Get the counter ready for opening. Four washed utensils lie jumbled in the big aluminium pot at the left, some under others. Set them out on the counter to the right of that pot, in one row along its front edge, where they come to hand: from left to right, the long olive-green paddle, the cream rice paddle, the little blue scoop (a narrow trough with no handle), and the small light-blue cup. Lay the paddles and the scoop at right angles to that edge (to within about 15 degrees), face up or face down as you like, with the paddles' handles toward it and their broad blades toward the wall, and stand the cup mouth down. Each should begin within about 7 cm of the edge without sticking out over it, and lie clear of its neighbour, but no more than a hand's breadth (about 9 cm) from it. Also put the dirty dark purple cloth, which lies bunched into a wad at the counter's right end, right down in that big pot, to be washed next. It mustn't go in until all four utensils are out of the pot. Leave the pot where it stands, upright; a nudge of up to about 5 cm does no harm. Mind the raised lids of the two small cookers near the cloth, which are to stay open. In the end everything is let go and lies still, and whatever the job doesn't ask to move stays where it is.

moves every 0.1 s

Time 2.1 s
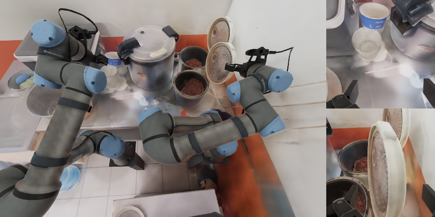C562 R599634390496554584600503503087 L417629385500586552600499501087

L492502499499500500500
L484503499497500500500
L466507498494500500500
L454508497492499500500
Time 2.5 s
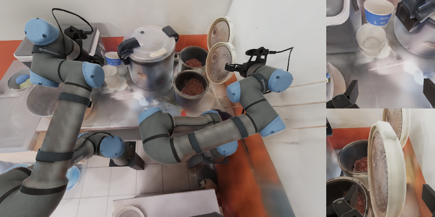C562 R599634390496554584600503503087 L409630384500588547600500501087

L440512496490499500500
L436512495489499500500
L432514495488500500500
L432513495488499500500
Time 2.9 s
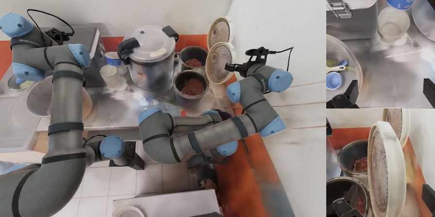C562 R599634390496554584600503503087 L386635382500594534600500502087

L432513495489499499500
L433513495489499499500
L433513495489500499500
L433513496488500500500
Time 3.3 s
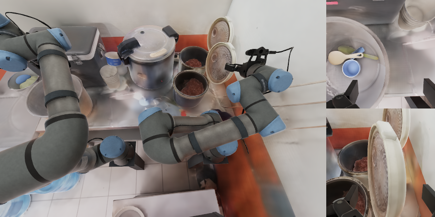C562 R599634390496554584600503503087 L361640380500598521600499503087

L432513495488499500500
L432514495488499500500
L436513495489499500500
L441512495490500500500
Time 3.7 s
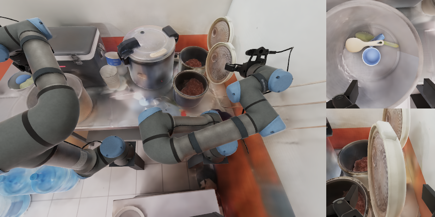C562 R599634390496554584600503503087 L337645378500600506600500504087

L457508496493500500500
L470506498495500500500
L486502499
L494501500
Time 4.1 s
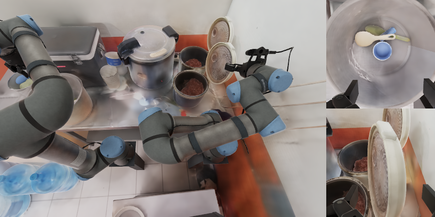C562 R599634390496554584600503503087 L327646377500600500600500504087

hold
hold
hold
L498508500500500500460
L497515499500500499460
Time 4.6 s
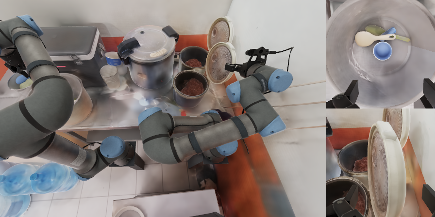C562 R599634390496554584600503503087 L326648377500600500600500504080

L493534498500500499460
L490546498501500498460
L487560498501500498474
L487563497501500497485
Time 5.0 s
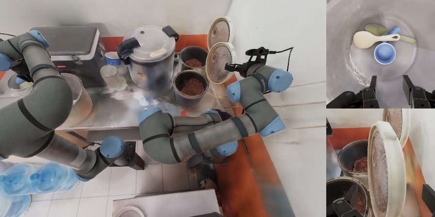C562 R599634390496554584600503503087 L323665377502600501600498504035

L487567497501500497494
L486567497501500497500
L486567497501500497500
L486567497501500497500
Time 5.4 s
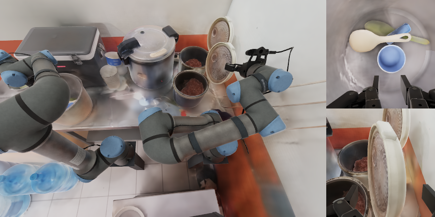C562 R599634390496554584600503503087 L318689376506600502600494504032

L487562497
L488558497501499498500
L491542497
L494530498501500498500
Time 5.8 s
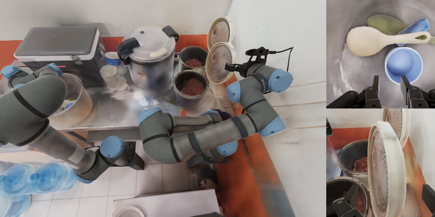C562 R599634390496554584600503503087 L314707375508600504600492505032

L498514499
L499507500
L500501500
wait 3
L501507500498500500500
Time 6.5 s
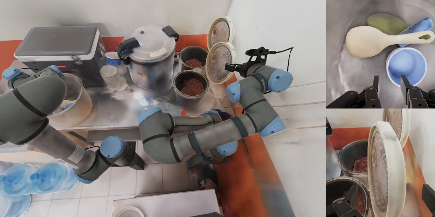C562 R599634390496554584600503503087 L313711375509600504599491504032

L501514500497500501500
L503530501495500502500
L504540501494500502500
L504543501496500501500
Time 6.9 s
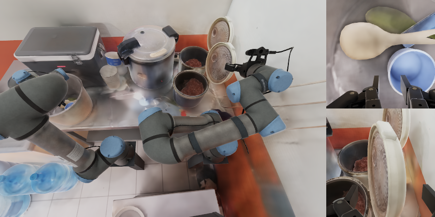C562 R599634390496554584600503503087 L314722375507600498600493505032

L503537500
L502526499
L502518499
L501509500
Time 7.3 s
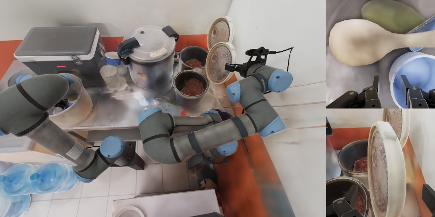C562 R599634390496554584600503503087 L315731375507600498600493505032

L501505500
hold
hold
hold
L501500501500500500468
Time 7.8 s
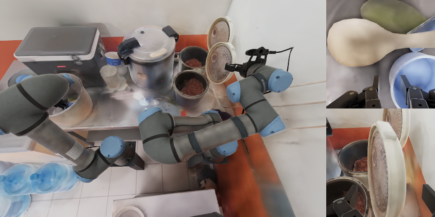C562 R599634390496554584600503503087 L315731375507600498600493505032

L501500501500500500468
L500500500500500500469
L500500500500500500483
L500500500500500500495
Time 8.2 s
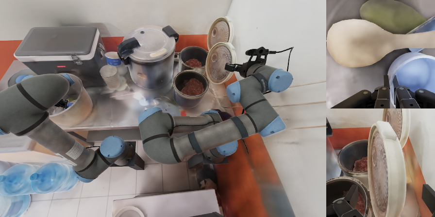C562 R599634390496554584600503503087 L315731375507600498600493505005

L500500500500500500495
L500492500500500500495
L500483500
L501466501
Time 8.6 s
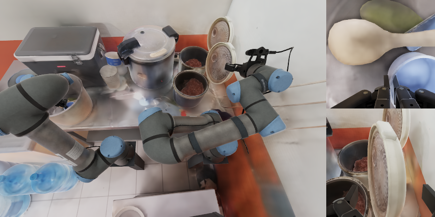C562 R599634390496554584600503503087 L315728375507600497600493505005

L502455503
L503458503
L503468503
L501484502
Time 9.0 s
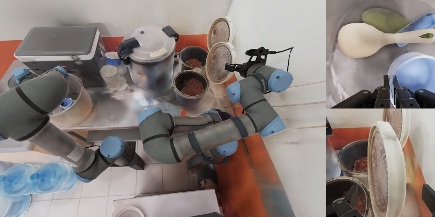C562 R599634390496554584600503503087 L316715375507600497600493505005

L500492502
L500498501
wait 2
R494493501500501502500 L501490501
R488486502499502503500 L502481501
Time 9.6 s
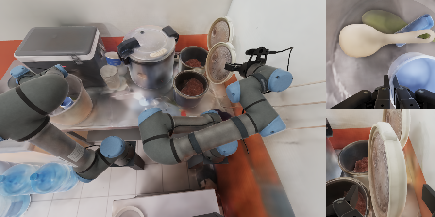C562 R598633390496554584600504502087 L316713376507600497600493505005

R474470504499505508500 L508461502500501496495
R464461506499507512500 L514448502500503492495
R454459509500509519500 L526437502501505487495
R451465511501510524500 L533437499501506485495
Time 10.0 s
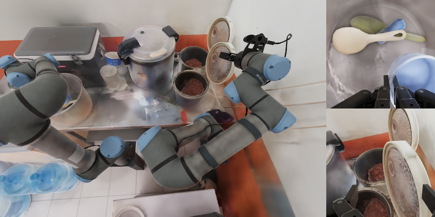C562 R585620393494554584597521493087 L323694376519598497598481501005

R447477514500511531500 L543440497500507483495
R444486516499511534500 L547443496500507483495
R438501517497510538500 L555450494499507482495
R434510517495509540500 L558454494499507482495
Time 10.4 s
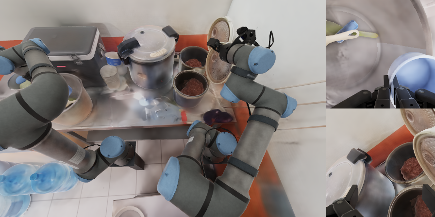C562 R563615398482550585577561480087 L341674375540591494591460493005

R430521512492508539500 L563462492498508482495
R430526508490507537500 L565466491498508482495
R430531500488507534500 L568472489498508481495
R431533497487506533500 L569476489497507481495
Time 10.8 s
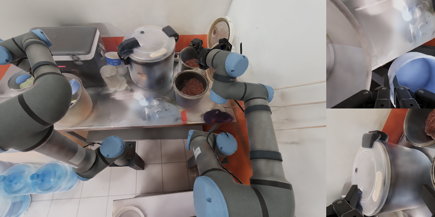C562 R537625400467549581539585465087 L366662371560579486578439486005

R433534489486506530500 L571483489497507482495
R434535485485505529500 L572487488496507483495
R436534477484505527500 L573493488496507483495
R437535474484505526500 L573495488495507482495
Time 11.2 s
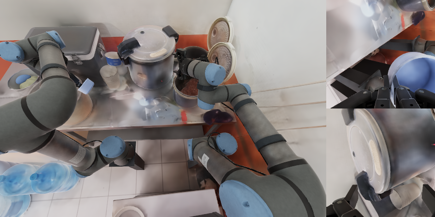C562 R513637394454549574504585447087 L392658367574563477561422483005

R440534468484506525500 L573500488495507482495
R441533464483505524500 L572503488495508483495
R445531458483505523500 L572509489494508483495
R447529454482505523500 L571512490494507483495
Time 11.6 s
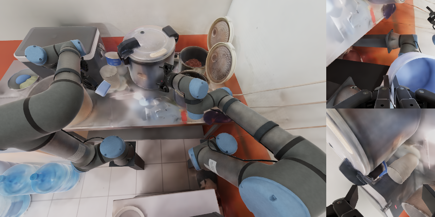C562 R492648380444548567476568431087 L419660363584543465540410485005

R451527449482505523500 L570517492493507484495
R452525446481505523500 L569520492494507484495
R458521445482504522500 L564525495494506487495
R462518445482504521500 L559527497495504490495
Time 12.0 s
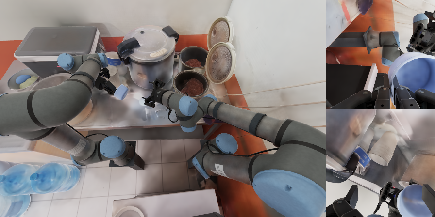C562 R475657361434545560456540420087 L444667361587524456521403490005

R474512458487503516500 L543522501498502496495
R481509469490502511500 L530516501
R492504486496501505500 L513508501
R497503494 L505503500
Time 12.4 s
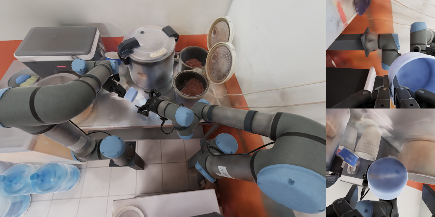C562 R469659350429543556449525417087 L454673361587521455519402490005

R501501500
hold
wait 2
R492504505
R485507510
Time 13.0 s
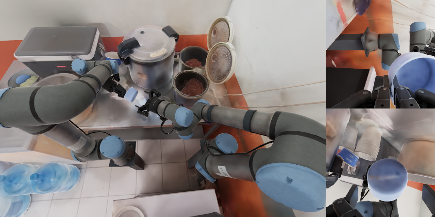C562 R468661351429543556449525418087 L454673361587521455519402490005

R475510518
R472511520
R475512519
R481510515
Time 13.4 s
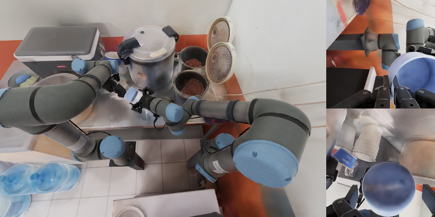C562 R459665358429543556449525417087 L454673361587521455519402490005

R486508512
R487507511
R492504506500500500460
R496502503500500500460
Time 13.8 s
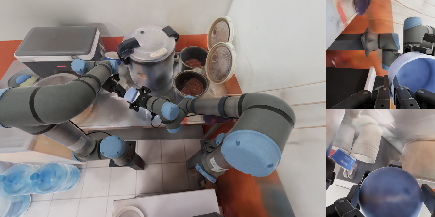C562 R455667361429543556449525417082 L454673361587521455519402490005

R499499500500500500460
R500500500500500500460
R500500500500500500460
R500500500500500500460
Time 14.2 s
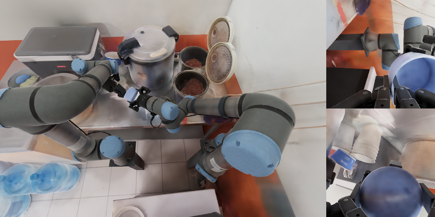C562 R455667361430543556449525418079 L454673361587521455519402490005

L501500500499500499527
L501500500499500499527
L492498504500500500527
L484496509500500500516
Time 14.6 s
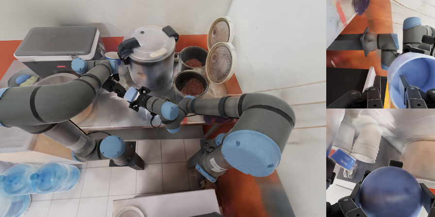C562 R455667361430543556449525418079 L452672362587521455518402490030

L466487516501497502500
L455480519501494503500
R501505501499499495490 L447477517503482510500
R503510501499497490490 L449480514504473515500
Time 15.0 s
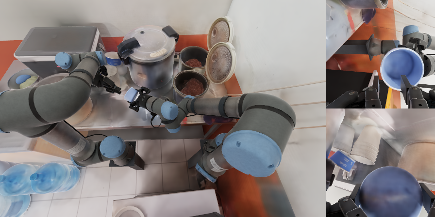C562 R455668361430544556450526417079 L439667368589526462524403490032

R508519501499493478490 L448483511504467520520
R511527501499489470490 L446486512503467520520
R514533501499487462490 L442491512500466520519
R515535502498487460490 L439495513498466520508
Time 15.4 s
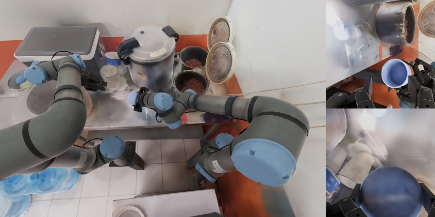C562 R459679361447572546476539411079 L416661373585553508553415505052

R515536501498486459490 L436500513495465520500
R515536502498486459490 L434503513493465520500
R515537502498486459490 L431508513491464519500
R516536502498486459490 L429512514489464519500
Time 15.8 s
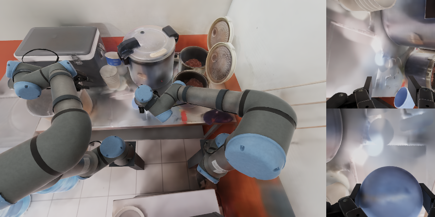C562 R465693362485591537514540409079 L391662378558574535562433539052

R516536501498486459490 L428519514486463517500
R516536501498486460490 L428522514484463516500
R515536502498486459490 L429530513482463513500
R515537503498486459490 L432533514481464511500
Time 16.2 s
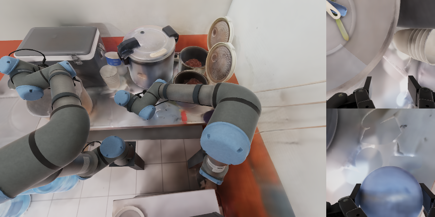C562 R471706362527589536547521414079 L364671383524590537545456578052

R513548502498487463490 L436541513480465508500
R512560502498488468490 L439544513480465507500
R507558501499493481490 L446552511480467504500
R503547501500497491490 L452557511480468502500
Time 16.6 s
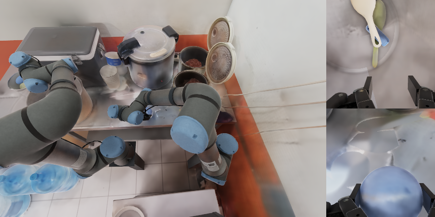C562 R475726363552576540561500421079 L342687387503598519508481598052

R500529500 L463561509485476500500
R501520500 L471562507489482500500
R500509500500500499514 L484549504495492500500
R500504500500500499508 L492537502497496499500
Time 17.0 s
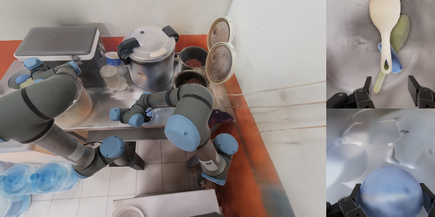C562 R475733363552575540561499421081 L333707390501600507488493599052

R500500500500500500508 L498517500
L500509499
L500502499
L501502499
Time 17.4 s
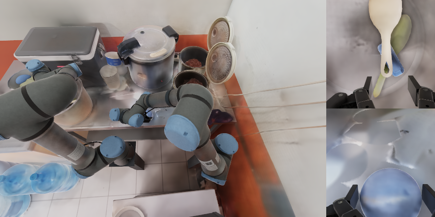C562 R475733363552576540561499421087 L332710390501600506487494599052

L501502499
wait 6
R498494499 L498507500
R497487498 L496514500
R493470495 L493529501
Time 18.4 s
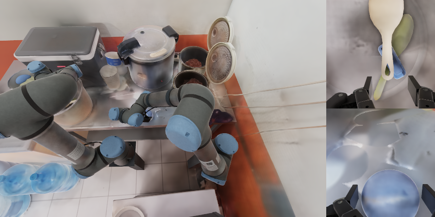C562 R475729363552575539561499421087 L332714390501600506488494599052

R491458493 L493538501
R488444492 L495541502
R488439492 L498536502
R489441492 L499526502
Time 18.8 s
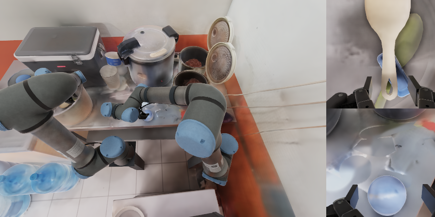C562 R471710360552575539561499421087 L330727391501600506488494599052

R490447493 L500518501
R493462495 L500508501
R494472496 L500503500
R497488498
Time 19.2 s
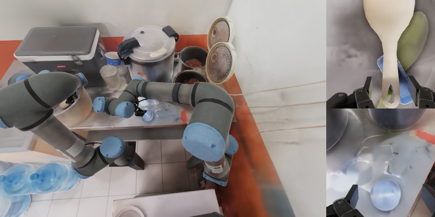C562 R469697358552576539561499421087 L330731391502600506488494599052

R498494499
hold
hold
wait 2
L500500500500500501460
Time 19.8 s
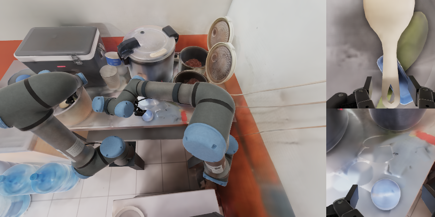C562 R469696358552576540561499421087 L330731391501600506487494599052

L500500500500500501460
L500499500500500500460
L500499501500500500463
L500499500500500500469
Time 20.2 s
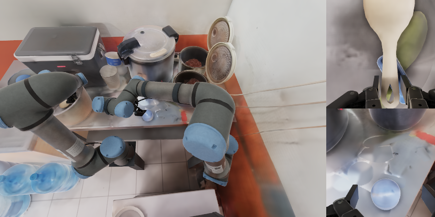C562 R469696358552576540561499421087 L330730391501600506487494599031

L499500500500500500469
L500491499500500500469
L500483499
L500467495
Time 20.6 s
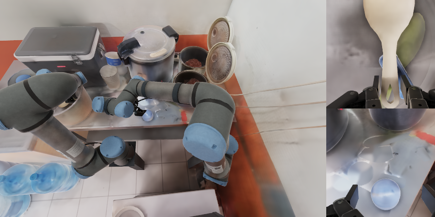C562 R469696358552576540561499421087 L330726390501600506487494599031

L500457492
L500459491
L500470492
L500486496
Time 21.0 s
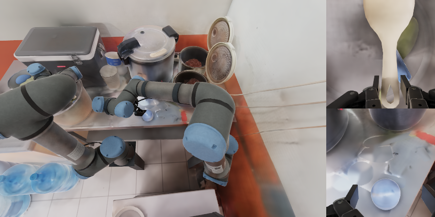C562 R468696358552576540561499421087 L331714387501600506487494599031

L500494498
hold
hold
R500495493501499502500 L501491499
R500491485501498504500 L502481499500501500490
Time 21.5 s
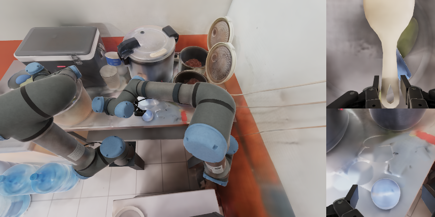C562 R468695357551576540562501421087 L331711387501600506488494599031

R502482467502496508500 L510461497499508501490
R503477455502495510500 L517447495499514502490
R505475440502493513500 L528436492499521503490
R505479435501492513500 L533436490499524503490
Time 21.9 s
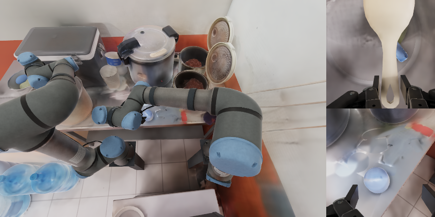C562 R469687340537581546566511426087 L338692385500600505506495600031

R508485430500490512500 L542440488499528504490
R510490430499489511500 L547444487499530504490
R513497430498488510500 L556454485500532505490
R515501429498488509500 L561461484500534505490
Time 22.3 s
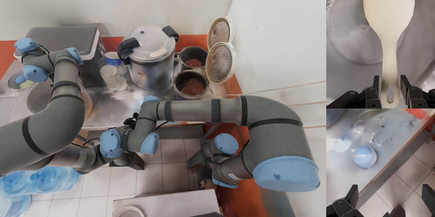C562 R473683314519585549574520436087 L356673380496600505544498590031

R518506430498488507500 L567477482501536505490
R520508431497487506500 L570487481501537505490
R523512433496486505500 L571505480501536505490
R526514434496486505500 L569515481502534505490
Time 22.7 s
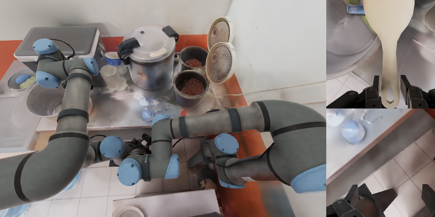C562 R480685292505588548581524446087 L379668374493599508576500565031

R530517436497486503500 L564530482502531504490
R532519438497486503500 L561537482503529503490
R533520444497486501500 L555548483502526503490
R534520449497487501500 L551553483503523503490
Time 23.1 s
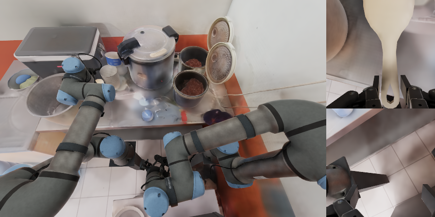C562 R492693267493590544589525463087 L404684366493599515596503528031

R527515463498490500500 L544559485502520502490
R520511474498493500500 L540560485502518501490
R509506489499497500500 L534564486501513501490
R504503496 L531566487501509501490
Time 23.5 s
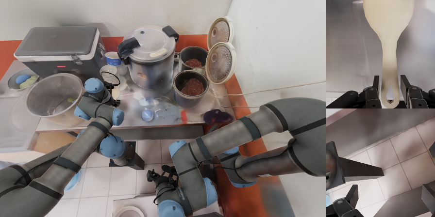C562 R499696258489591541592525470087 L418707361495598518600504508031

L524569488501504501490
L520569490
L512559492
L507547495
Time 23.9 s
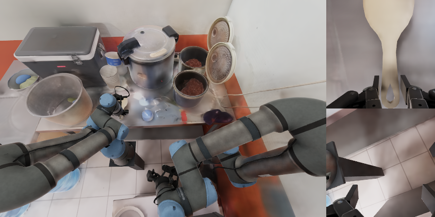C562 R499696258489590541592525470087 L425728358495598519600504505031

L502528498
L501517499
L500506500500500500520
L500503500500500500520
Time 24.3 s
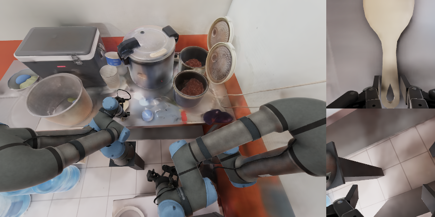C562 R499696258489590541592525470087 L426736358495598519600504505034

L500501500500500500520
L500501499499500500515
hold
hold
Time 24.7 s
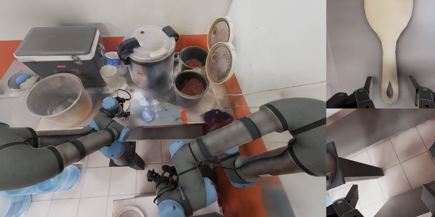C562 R499696258489590541592525470087 L426736357495598519600504505051

hold
hold
L499493500
L499487499
L496466499
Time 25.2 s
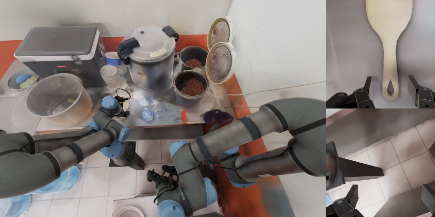C562 R499696258489590541592525470087 L425733357494598518600505505051

L494451498
L486436501501498499500
L481434503500495500500
L472434507499488500500
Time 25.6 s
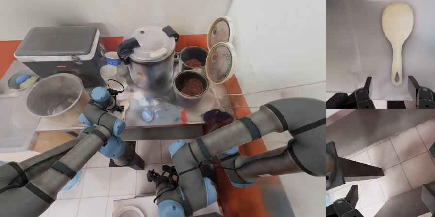C562 R499696258489590541592525470087 L420711358494598518599505510051

L468436508498482500500
L461441510498476499500
L458444511498473499500
L451450514497469498500
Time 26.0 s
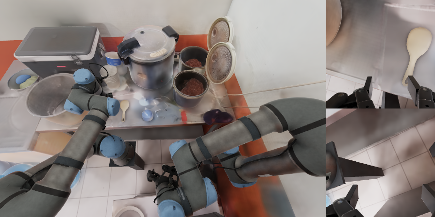C562 R499696258489590541592525470087 L405689361490599513592504539051

L447454515497467498500
L442463517497463497500
L440468518497462497500
L436480521497459497500
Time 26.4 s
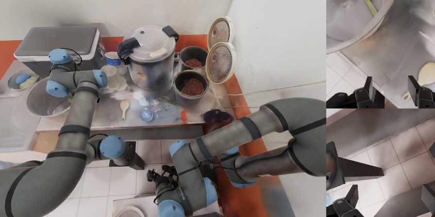C562 R499696258489590541592525470087 L384675368489599504565504576051

L435486523498458497500
L434499524499457496500
L434506525499457496500
L437519526500458496500
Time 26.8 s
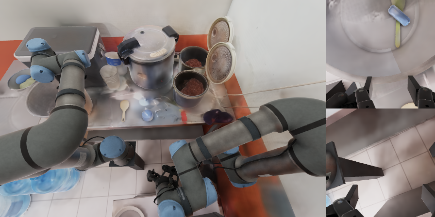C562 R499696258489590541592525470087 L360675377493600498515503599051

L440526527500459496500
L446537527501461496500
L449542528501462496500
L458551526501466497500
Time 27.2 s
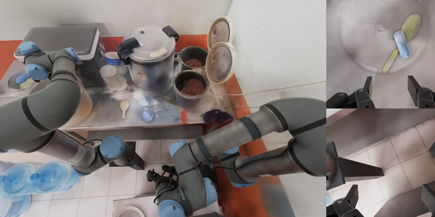C562 R499696258489590541592525470087 L342686386499600497472503596051

L462555525501469497500
L472558521501479498500
L478557519501487499500
L489544511500495499500
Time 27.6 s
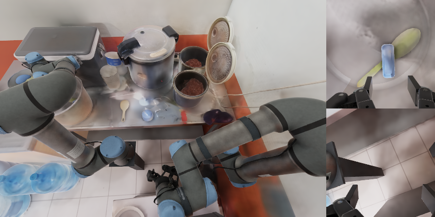C562 R499696258489590541592525470087 L330708395502600498444503583051

L494533506
L499515501
L500507500
hold
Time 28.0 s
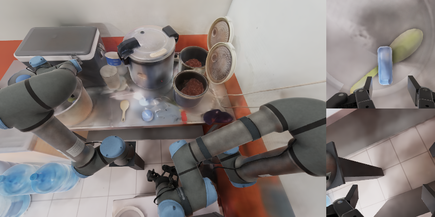C562 R499696258489590541592525470087 L329714396503600498443503582051

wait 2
L501506499
L501513498
L501527497499499501500
L502537496
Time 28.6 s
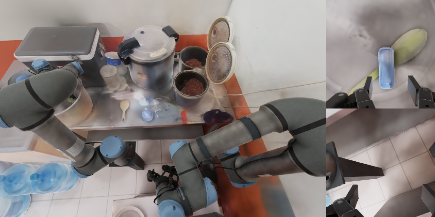C562 R499696258489590541592525470087 L329720395502600498442503582051

L502539497
L501535499
L501525500
L501518499
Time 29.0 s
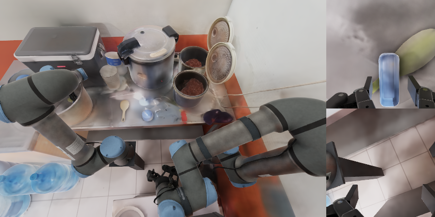C562 R499696258489590541592525470087 L330732394502600497442504581051

L501508500
L500504500
hold
hold
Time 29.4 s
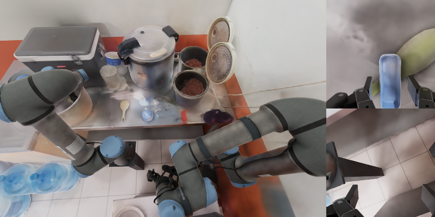C562 R499696258489590541592525470087 L330733394502600497442504581051

L500501501500500501460
L500501500500500501460
L500501500500500500460
L500500500500500500464
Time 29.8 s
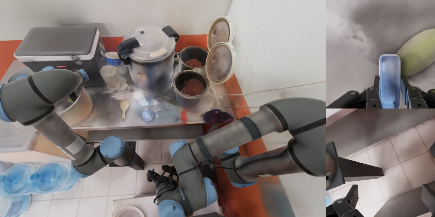C562 R499696258489590541592525470087 L330733394501600497442503581030

L501497500500500500471
L500498501500500500471
L500489500500500500471
L499481500
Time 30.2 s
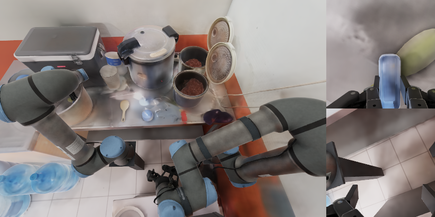C562 R499696258489590541592525470087 L330731394502600497442504581030

L497465494
L495456489
L494459488
L495470490
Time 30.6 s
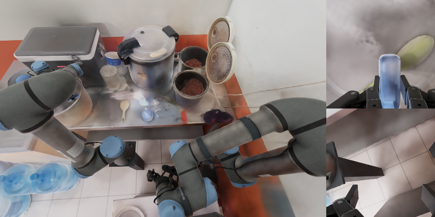C562 R499696258489590541592525470087 L329718390502600497442504581029

L497485494
L499493497
hold
hold
L500490500
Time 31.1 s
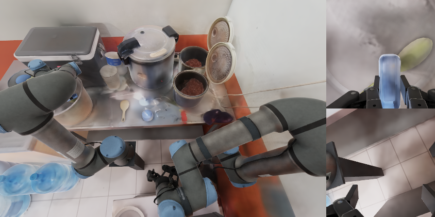C562 R499696258489590541592525470087 L328715389502600497442504581029

L501481500500501500490
L505461498500508500490
L509448496500514500490
L518436494501522501490
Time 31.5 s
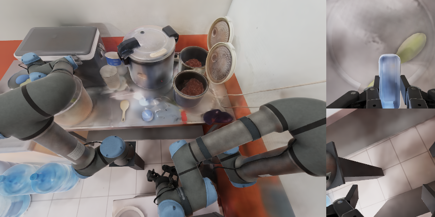C562 R499696258489590541592525470087 L331701388502600496452504588029

L524434492501526501490
L534436489501531501490
L540440487501533500490
L550450485501535500490
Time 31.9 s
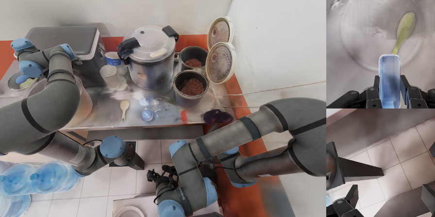C562 R499696258489590541592525470087 L343678384500600497489502599029

L555456484501535500490
L562467483501536500490
L565474482501536500490
L569487482501536500490
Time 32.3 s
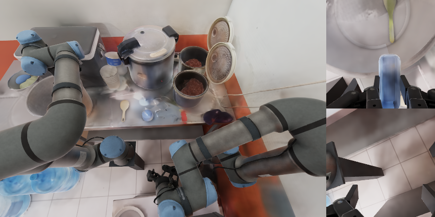C562 R499696258489590541592525470087 L363667378499600499529501596029

L569493482501535500490
L570504482501534500490
L569510482501533500490
L568520484500531499490
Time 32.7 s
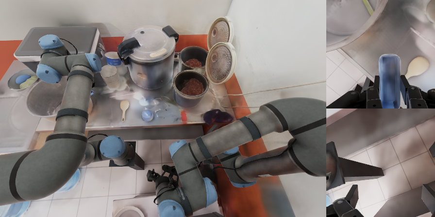C562 R499696258489590541592525470087 L391668371499600500571500571029

L566525485500530499490
L564533486500528499490
L561537486501527500490
L557543488501525500490
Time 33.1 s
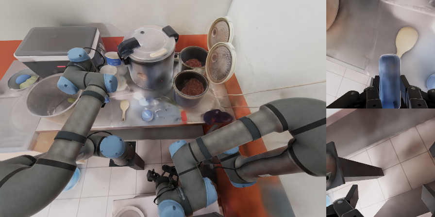C562 R499696258489590541592525470087 L415680366500600501591500542029

L554546488501524500490
L549552489500522499490
L547555490500521499490
L542559492500517499490
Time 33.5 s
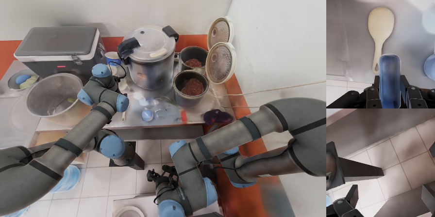C562 R499696258489590541592525470087 L433699362501600501599499515029

L538561493500515500490
L531565494500508500490
L527567495500504500490
L517559497
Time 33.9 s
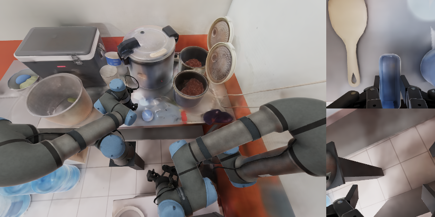C562 R499696258489590541592525470087 L444723360502600501600498504029

L510550498
L503532499
L501521499
L500508500500500500520
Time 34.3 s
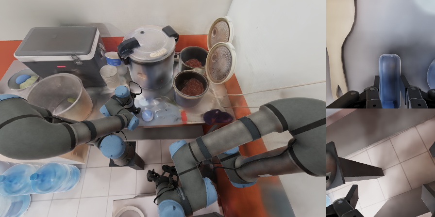C562 R499696258489590541592525470087 L446734360502600501600498504029

L500504500500500500520
L500500500500500500520
L500500500500500500515
hold
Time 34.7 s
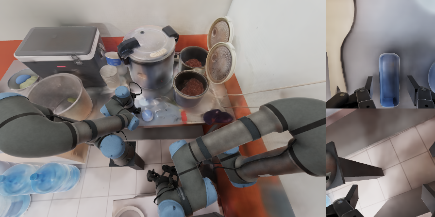C562 R499696258489590541592525470087 L446735360502600501600498504049

hold
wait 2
L498491500
L496482500
L487463501
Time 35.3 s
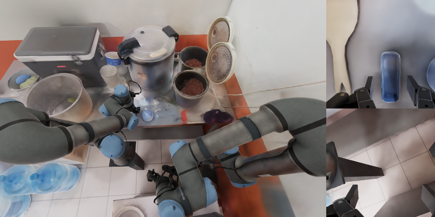C562 R499696258489590541592525470087 L445730360501600501600498504049

L479451502
L466441503500497500500
L459442504500495500500
L451444505500490500500
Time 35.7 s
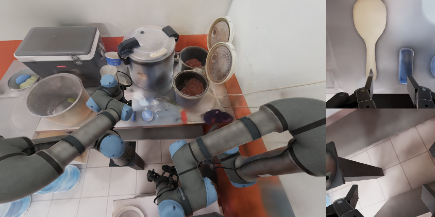C562 R499696258489590541592525470087 L432710361501600501600499509049

L449447505500488500500
L445451506500486500500
L443453507499486500500
L440457508499484500500
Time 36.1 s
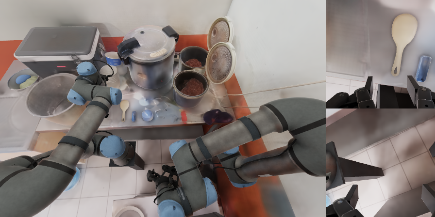C562 R499696258489590541592525470087 L412692364501600501597499526049

L438460508499483500500
L436465510500481500500
L435468511499481500500
L433474513499479500500
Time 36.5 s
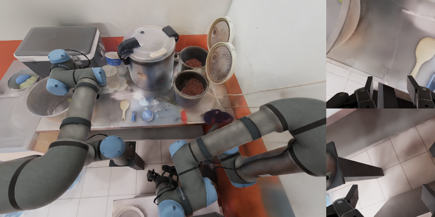C562 R499696258489590541592525470087 L388679367501600500587499549049

L431478514499478500500
L429487516499476499500
L429493518499475499500
L432507521499474499500
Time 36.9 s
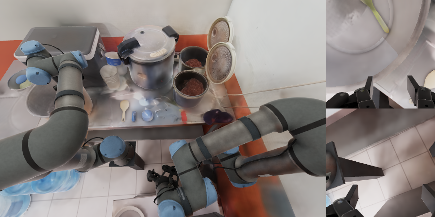C562 R499696258489590541592525470087 L363674373502600500569499573049

L434516524499473500500
L443534526499473499500
L450545527499473499500
L465558525500477499500
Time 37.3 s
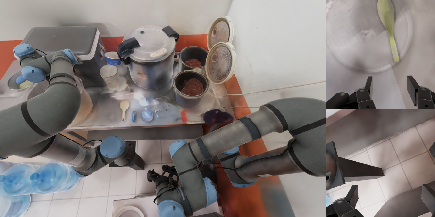C562 R499696258489590541592525470087 L342687383503600499540499591049

L473563524500480500500
L487566519500487500500
L493565516499491500500
L499549510499496500500
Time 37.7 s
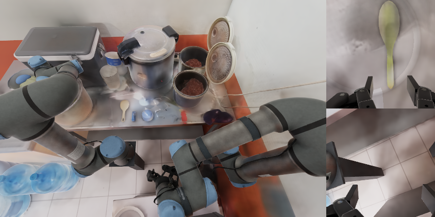C562 R499696258489590541592525470087 L337710390503600500525499597049

L501535506
L501516502
L501508500
hold
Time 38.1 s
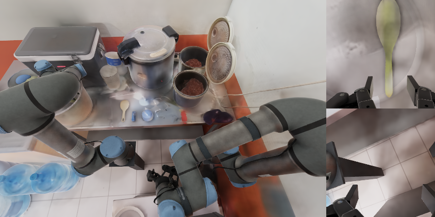C562 R499696258489590541592525470087 L337716391503600500524500597049

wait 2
L500507500502500499500
L500514500504500498500
L501529500506499497500
L501538500507498497500
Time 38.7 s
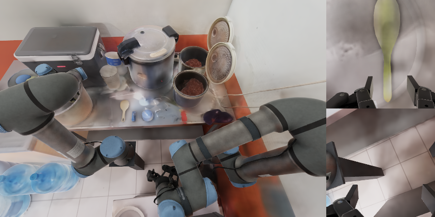C562 R499696258489590541592525470087 L337723391505600505523494597049

L502540500505499498500
L502535501
L501525501
L501518501
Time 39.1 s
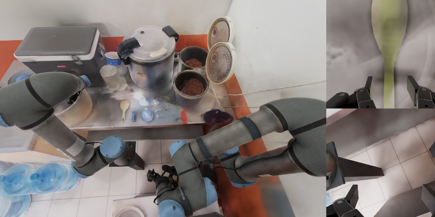C562 R499696258489590541592525470087 L338734392506599508523490597049

L501508501
L501504500
hold
hold
hold
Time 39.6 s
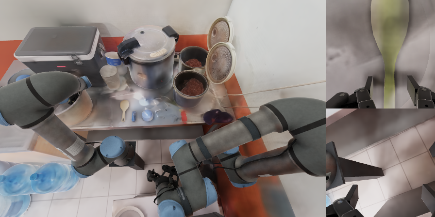C562 R499696258489590541592525470087 L338736392506599508523490597049

L500500500500500500460
L500500500500500500460
L500500500500500500460
L500500500500500500466
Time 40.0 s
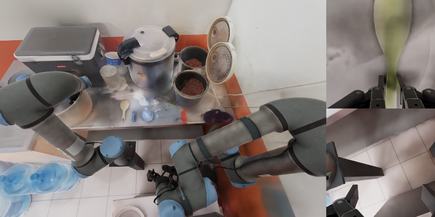C562 R499696258489590541592525470087 L338736392506599508523490597016

L500500500500500500481
L500501500499500500488
L500492499499500500490
L500483498499500500490
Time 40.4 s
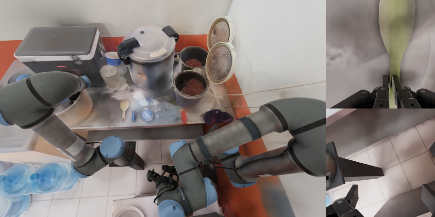C562 R499696258489590541592525470087 L338734391506600508523491597004

L496466494500500500492
L492455491
L491458490
L493469492
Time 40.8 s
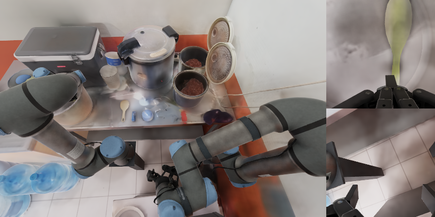C562 R499696258489590541592525470087 L336721388506600508523491597000

L496485496
L497492498
hold
hold
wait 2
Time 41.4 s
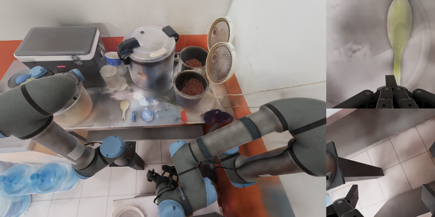C562 R499696258489590541592525470087 L335719387506600508523491597000

hold
hold
hold
hold
L502506503499500501540
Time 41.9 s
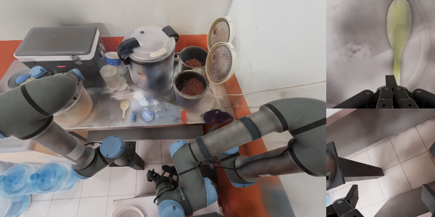C562 R499696258489590541592525470087 L335718388506600508523491597001

L504511507497501503540
L507519510496501504540
L508522510495502504540
L507527508496501503533
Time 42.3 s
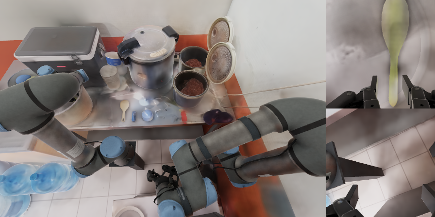C562 R499696258489590541592525470087 L337724391502600503524496597042

L505529507496501503520
L503529503498500502508
L501527501
L501520499
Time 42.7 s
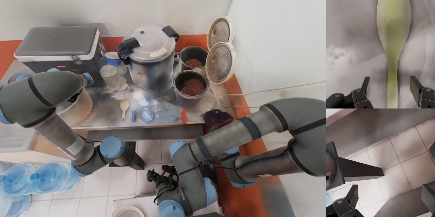C562 R499696258489590541592525470087 L337734392499600501525499597057

L500515499
L501508499
L501505500
L501502499
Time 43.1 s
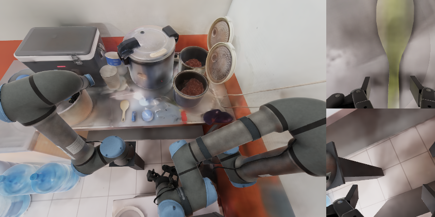C562 R499696258489590541592525470087 L338736392499600501525499597057

hold
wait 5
L500500500500500500460
L499500500500500500460
L500500500500500500460
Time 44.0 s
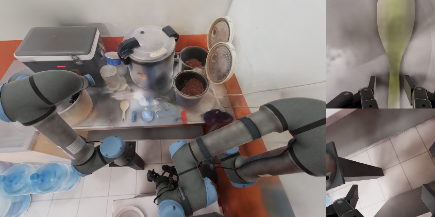C562 R499696258489590541592525470087 L338736392499600501525499597034

L500500500500500500460
L500500501500500500473
L499500501500500500476
L499491500500500500476
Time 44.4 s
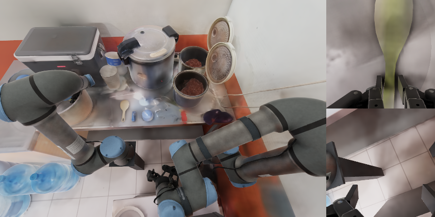C562 R499696258489590541592525470087 L338736392499600501525499597024

L499482499500500500476
L496465494
L492456490
L492459489
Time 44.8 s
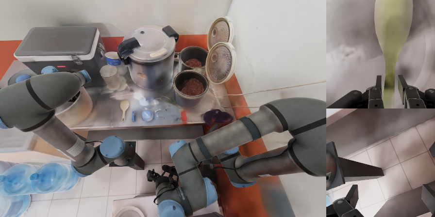C562 R499696258489590541592525470087 L337726390500600501525500597024

L493470491
L496485495
L497493498
hold
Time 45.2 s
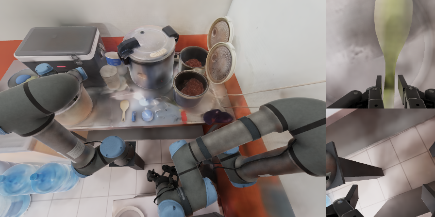C562 R499696258489590541592525470087 L335719388499600501525499597024

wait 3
L499490498
L499481496
L497461490500502500490
L496448485500504500490
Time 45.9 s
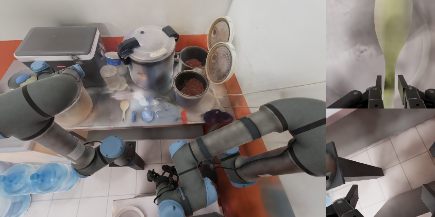C562 R499696258489590541592525470087 L334710386500600501526500596024

L497433481500510500490
L500430479500515500490
L506428480499521500490
L511429482499523500490
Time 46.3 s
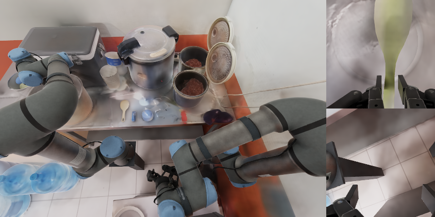C562 R499696258489590541592525470087 L335684378500600500545500589024

L523431486499528500490
L532434489499532500490
L549451494499538500490
L560465498498541500490
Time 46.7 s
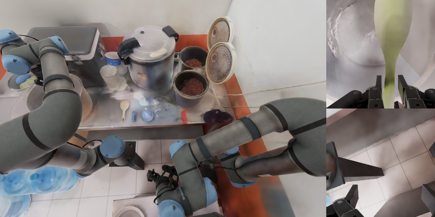C562 R499696258489590541592525470087 L345664375499600499574501568024

L569495502498539501490
L569514503499535501490
L564538502500528501490
L558546500500524500490
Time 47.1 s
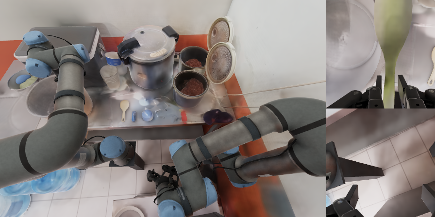C562 R499696258489590541592525470087 L372669376498600498597503524024

L550557497499517500490
L545560496499514500490
L538564493499508501490
L534566492500504501490
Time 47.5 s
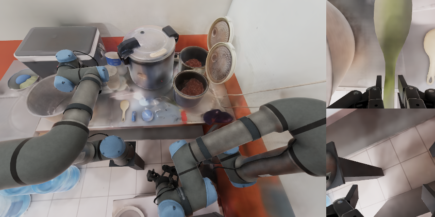C562 R499696258489590541592525470087 L388691374497600498600503509024

L529568489
L526570488
L521571487
L517572486
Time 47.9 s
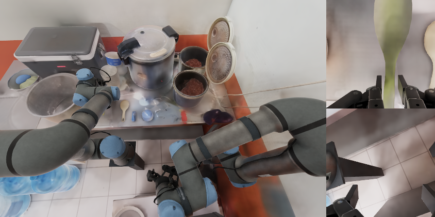C562 R499696258489590541592525470087 L397717370496600498600504508024

L512563489
L508554491
L504535496
L502523497
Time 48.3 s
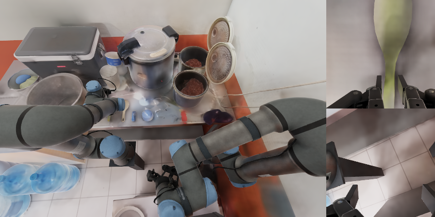C562 R499696258489590541592525470087 L400734367496600498600504508024

L501509500500500499520
L500504499500500499520
L500501499500500500520
L500500499500500500513
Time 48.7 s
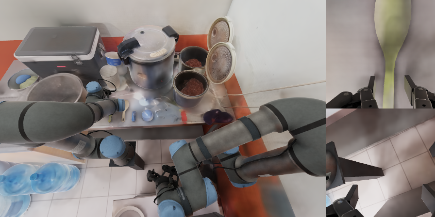C562 R499696258489590541592525470087 L400736367497600498600503508043

hold
hold
hold
hold
L503492499
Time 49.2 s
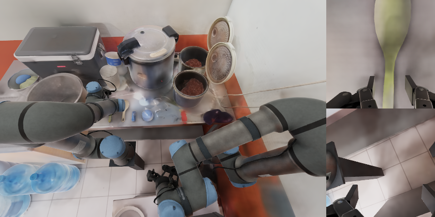C562 R499696258489590541592525470087 L400735367497600498600503508044

L507484498
L520469496
L531460493
L547455491500500500540
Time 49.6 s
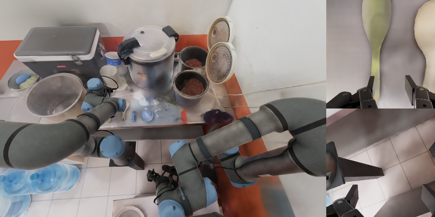C562 R499696258489590541592525470087 L408724365497600498600503508044

L554458489500500500540
L562463489500500500540
L564467489500500500531
L567471491500500500519
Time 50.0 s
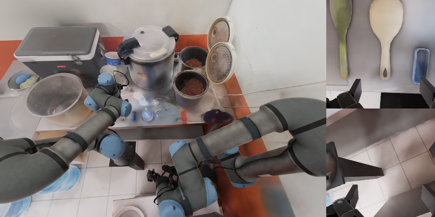C562 R499696258489590541592525470087 L430711361497600497600504508084

L567473491500500500507
L568475492
L569477492
L570480493
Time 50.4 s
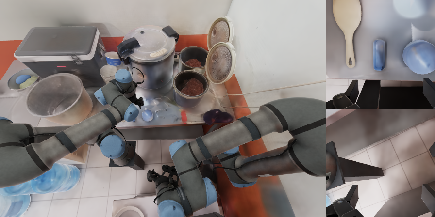C562 R499696258489590541592525470087 L455702358497600498600504508087

L570482493
L570484493
L571485494
L571487495501501500500
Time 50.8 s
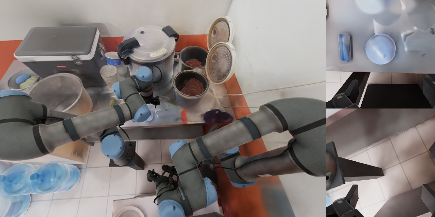C562 R499696258489590541592525470087 L481696355497600498600504508087

L572488496
L572489496501504500500
L573490497501507500500
L573492498503511499500
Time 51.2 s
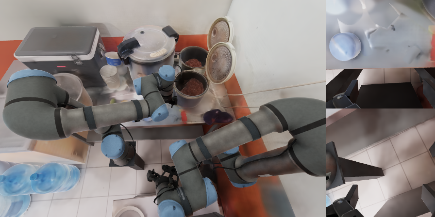C562 R499696258489590541592525470087 L504692354497600499600504504087

L573494498504514499500
L573496499505517499500
L573497499505519499500
L573499500506521498500
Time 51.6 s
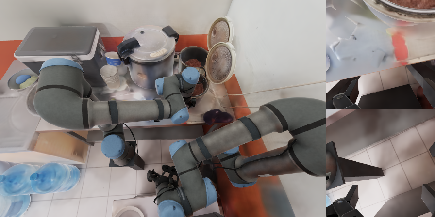C562 R499696258489590541592525470087 L534691354499600506598502481087

L573501500506523498500
L573504500507527497500
L573506501507529497500
L573509501507533495500
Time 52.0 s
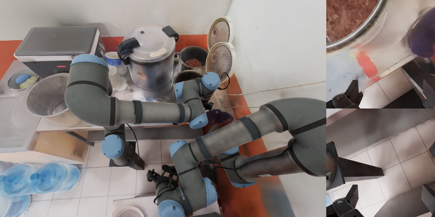C562 R499696258489590541592525470087 L558692354505599513588502453087

L573512502507536494500
L570518502507541491500
L568522502507544490500
L556529501505543489500
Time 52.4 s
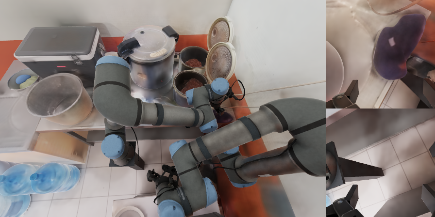C562 R499696258489590541592525470087 L587698355525596514549500413087

L545533501504541490500
L526531501502527493500
L515526501501514497500
L505515501500503499500
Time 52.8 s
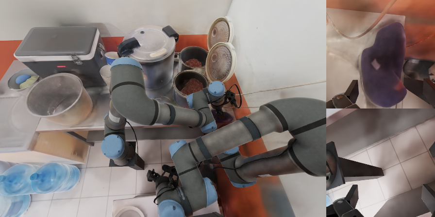C562 R499696258489590541592525470087 L597709355536593507519500402087

L502507501
hold
hold
hold
L502507502
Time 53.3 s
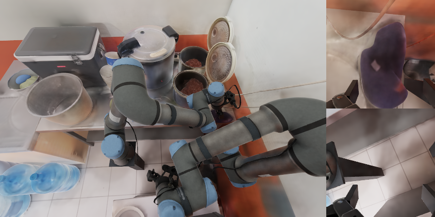C562 R499696258489590541592525470087 L597710355537593507518500402087

L504513504500502500500
L508526506
L511533508500503500500
L513535506
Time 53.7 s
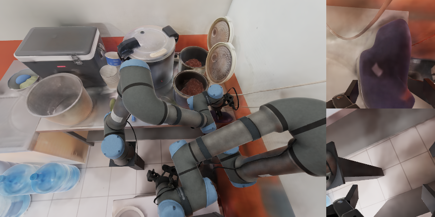C562 R499696258489590541592525470087 L600719358537593506516500401087

L512531505
L510524502
L508520501
L505510500
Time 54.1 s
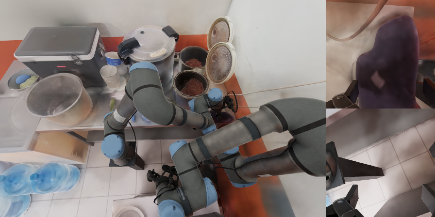C562 R499696258489590541592525470087 L603728359537593506515500401087

L503504500
hold
hold
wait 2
L501499500500501500460
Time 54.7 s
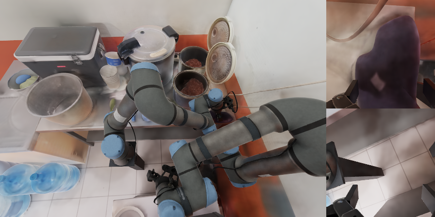C562 R499696258489590541592525470087 L604728359537593506515500401087

L500499500500500500460
L500498500500500500460
L500498500500500500460
L500496500500500500460
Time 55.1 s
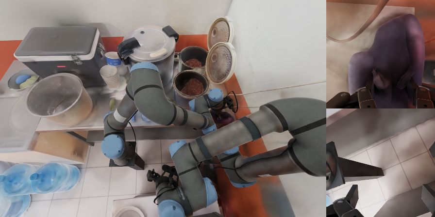C562 R499696258489590541592525470087 L604728359537593506515500401042

L500495500500500500460
L499494500500500500462
L500494500500501500469
L500495500500501500469
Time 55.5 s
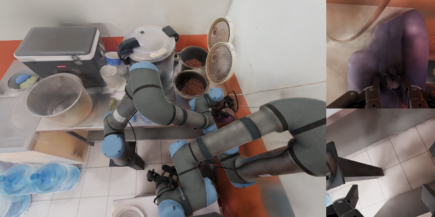C562 R499696258489590541592525470087 L604726358537593506515500401031

L501496500500500500469
L496490500
L493483500
L480473498
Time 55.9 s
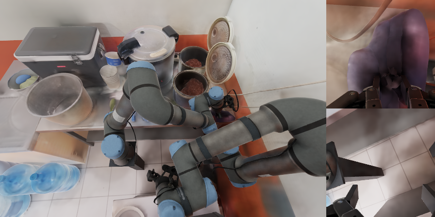C562 R499696258489590541592525470087 L602723358536593506515500401031

L470468498
L460466497
L459468496
L466475497
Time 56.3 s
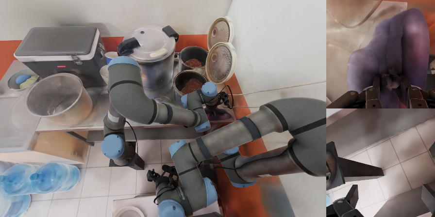C562 R499696258489590541592525470087 L588712357536593506515500401031

L475481498
L488491500
L495495500
hold
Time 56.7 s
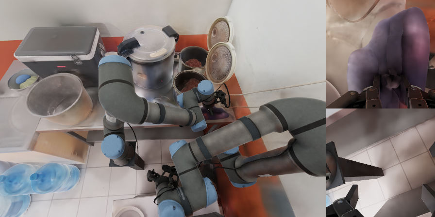C562 R499696258489590541592525470087 L584708356536593506515500401031

hold
hold
hold
hold
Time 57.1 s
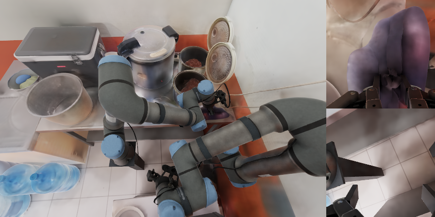C562 R499696258489590541592525470087 L584708356536593506515500401031

hold
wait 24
L496492500
L491484499
L481464499
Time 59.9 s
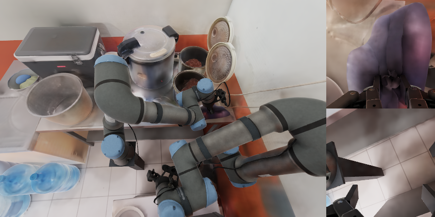C562 R499696258489590541592525470087 L582704356537593506515500401030

L474451499
L464441500500499500490
L458441500500497500490
L448447503500493500490
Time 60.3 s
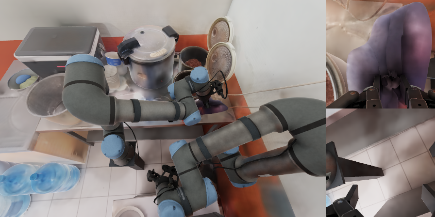C562 R499696258489590541592525470087 L568683356537593506517500402030

L441454505500491500490
L434467508500488500490
L430474508500486500490
L427482510499483500490
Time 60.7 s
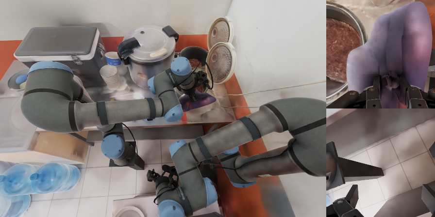C562 R499696258489590541592525470087 L548671358536593511530500405030

L427484510499483500490
L427486510499483500490
L426486510500483500490
L425487510500483500490
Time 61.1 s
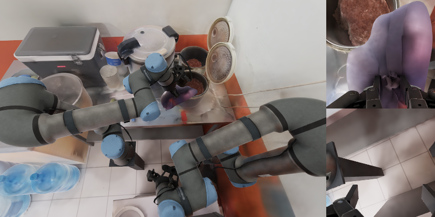C562 R499696258489590541592525470087 L521665362533593518550499413030

L425489509500483501490
L426490508500483501490
L426491508500483501490
L425492508500483500490
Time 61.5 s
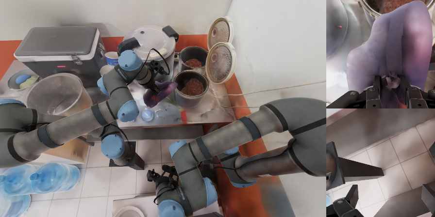C562 R499696258489590541592525470087 L490660365527593525569499428030

L425494508499483500490
L424495507499483500490
L425496506499484500490
L424496506500484500490
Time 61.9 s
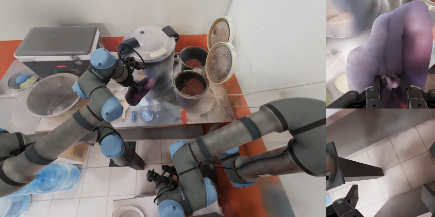C562 R499696258489590541592525470087 L462658368521593529583499444030

L425497506500484500490
L424498505500483501490
L425498505499483501490
L424497505499483500490
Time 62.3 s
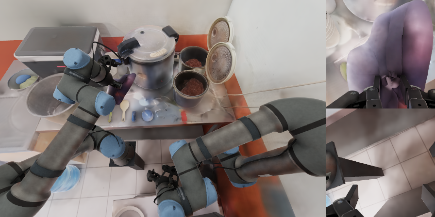C562 R499696258489590541592525470087 L433657369514593533593499463030

L424497506499483500490
L425497506500484500490
L425497507500484500490
L425497506500484500490
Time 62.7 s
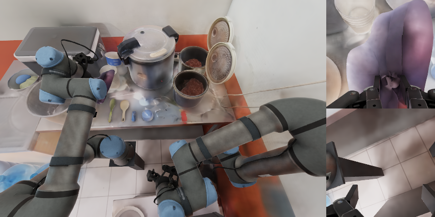C562 R499696258489590541592525470087 L405655371507593535599499484030

L424497506499483500490
L425497506499483500490
L424497506500483500490
L424498506500483500490
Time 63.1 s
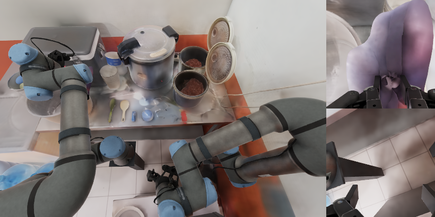C562 R499696258489590541592525470087 L381654373500594535600499503030

L424498506500484500490
L425502506499483500490
L425506506499483501490
L428519505499482500490
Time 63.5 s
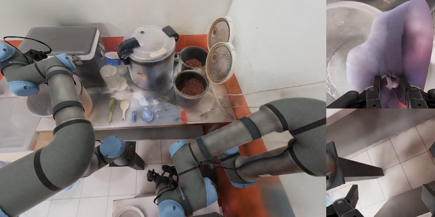C562 R499696258489590541592525470087 L350655375491594533596499527030

L431530505500482500490
L443547504500483500490
L452557503499484500490
L469569501499486500490
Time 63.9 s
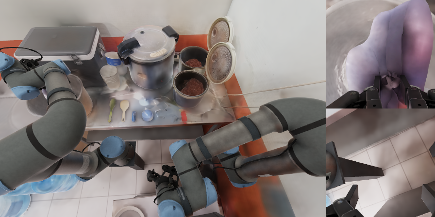C562 R499696258489590541592525470087 L329672377484594531588500547030

L479573501499488500490
L491577500500491500490
L495577500500492500490
L499573499500493500490
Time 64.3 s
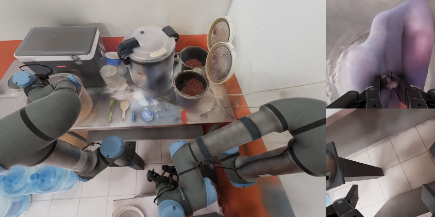C562 R499696258489590541592525470087 L325699377480594529582500557030

L499568500499493500490
L500554500499496499490
L500543500
L501531500
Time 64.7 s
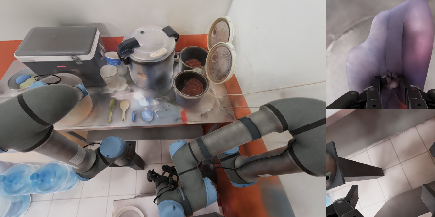C562 R499696258489590541592525470087 L325717377480594527579500561030

L501528499
L501516499500500500540
L500508500500500500540
L501502500500500500540
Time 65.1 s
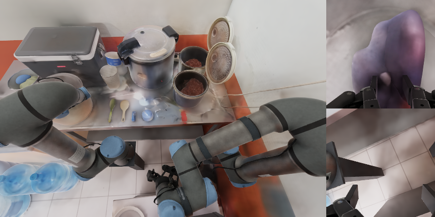C562 R499696258489590541592525470087 L325723377479594527579500561043

L501502500500500500533
L501501500500500500521
L500501500500500500509
hold
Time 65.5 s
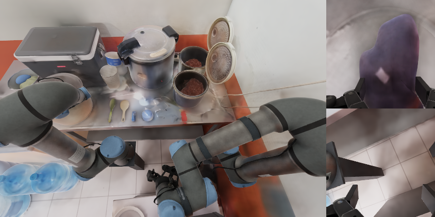C562 R499696258489590541592525470087 L325723377479594527579500561070

hold
hold
hold
hold
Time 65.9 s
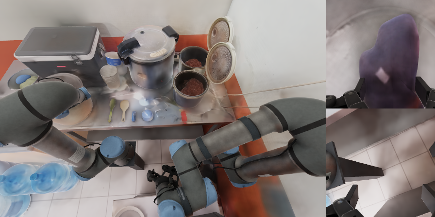C562 R499696258489590541592525470087 L325723377479594527579500561070

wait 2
L502492498499500500500
L504484495498500499500
L504464494497500498500
L503450495496500497500
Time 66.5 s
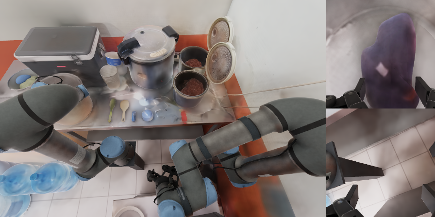C562 R499696258489590541592525470087 L327715375481595524579500561070

L499435500495500496500
L496431504494500496500
L494428507494500496500
L494429506494500496500
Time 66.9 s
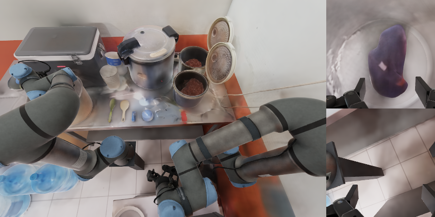C562 R499696258489590541592525470087 L326694376486597518579500561070

L494433507495500496500
L494437506495500496500
L496454504497500497500
L497468503498500498500
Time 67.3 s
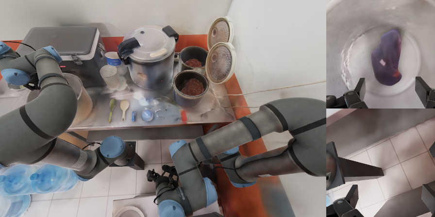C562 R499696258489590541592525470087 L324671378491599512579500561070

L499486501
L499493501
hold
hold
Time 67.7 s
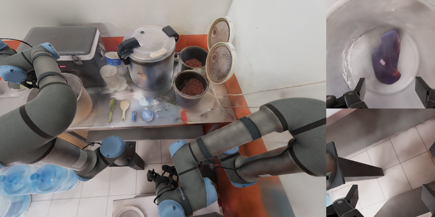C562 R499696258489590541592525470087 L323668379492599511579500561070

hold
hold
hold
hold
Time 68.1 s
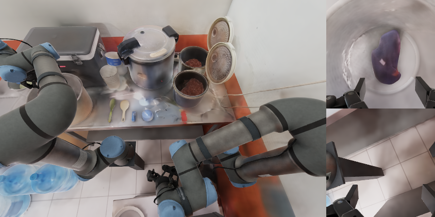C562 R499696258489590541592525470087 L323668379492599511579500561070

hold
hold
hold
hold
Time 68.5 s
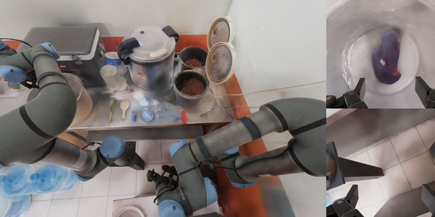C562 R499696258489590541592525470087 L323668379492599511579500561070

hold
hold
hold
hold
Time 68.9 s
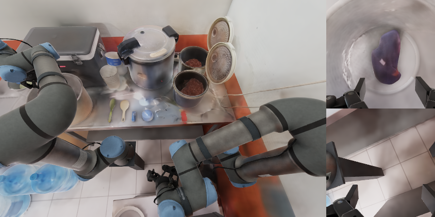C562 R499696258489590541592525470087 L323668379492599511579500561070

done
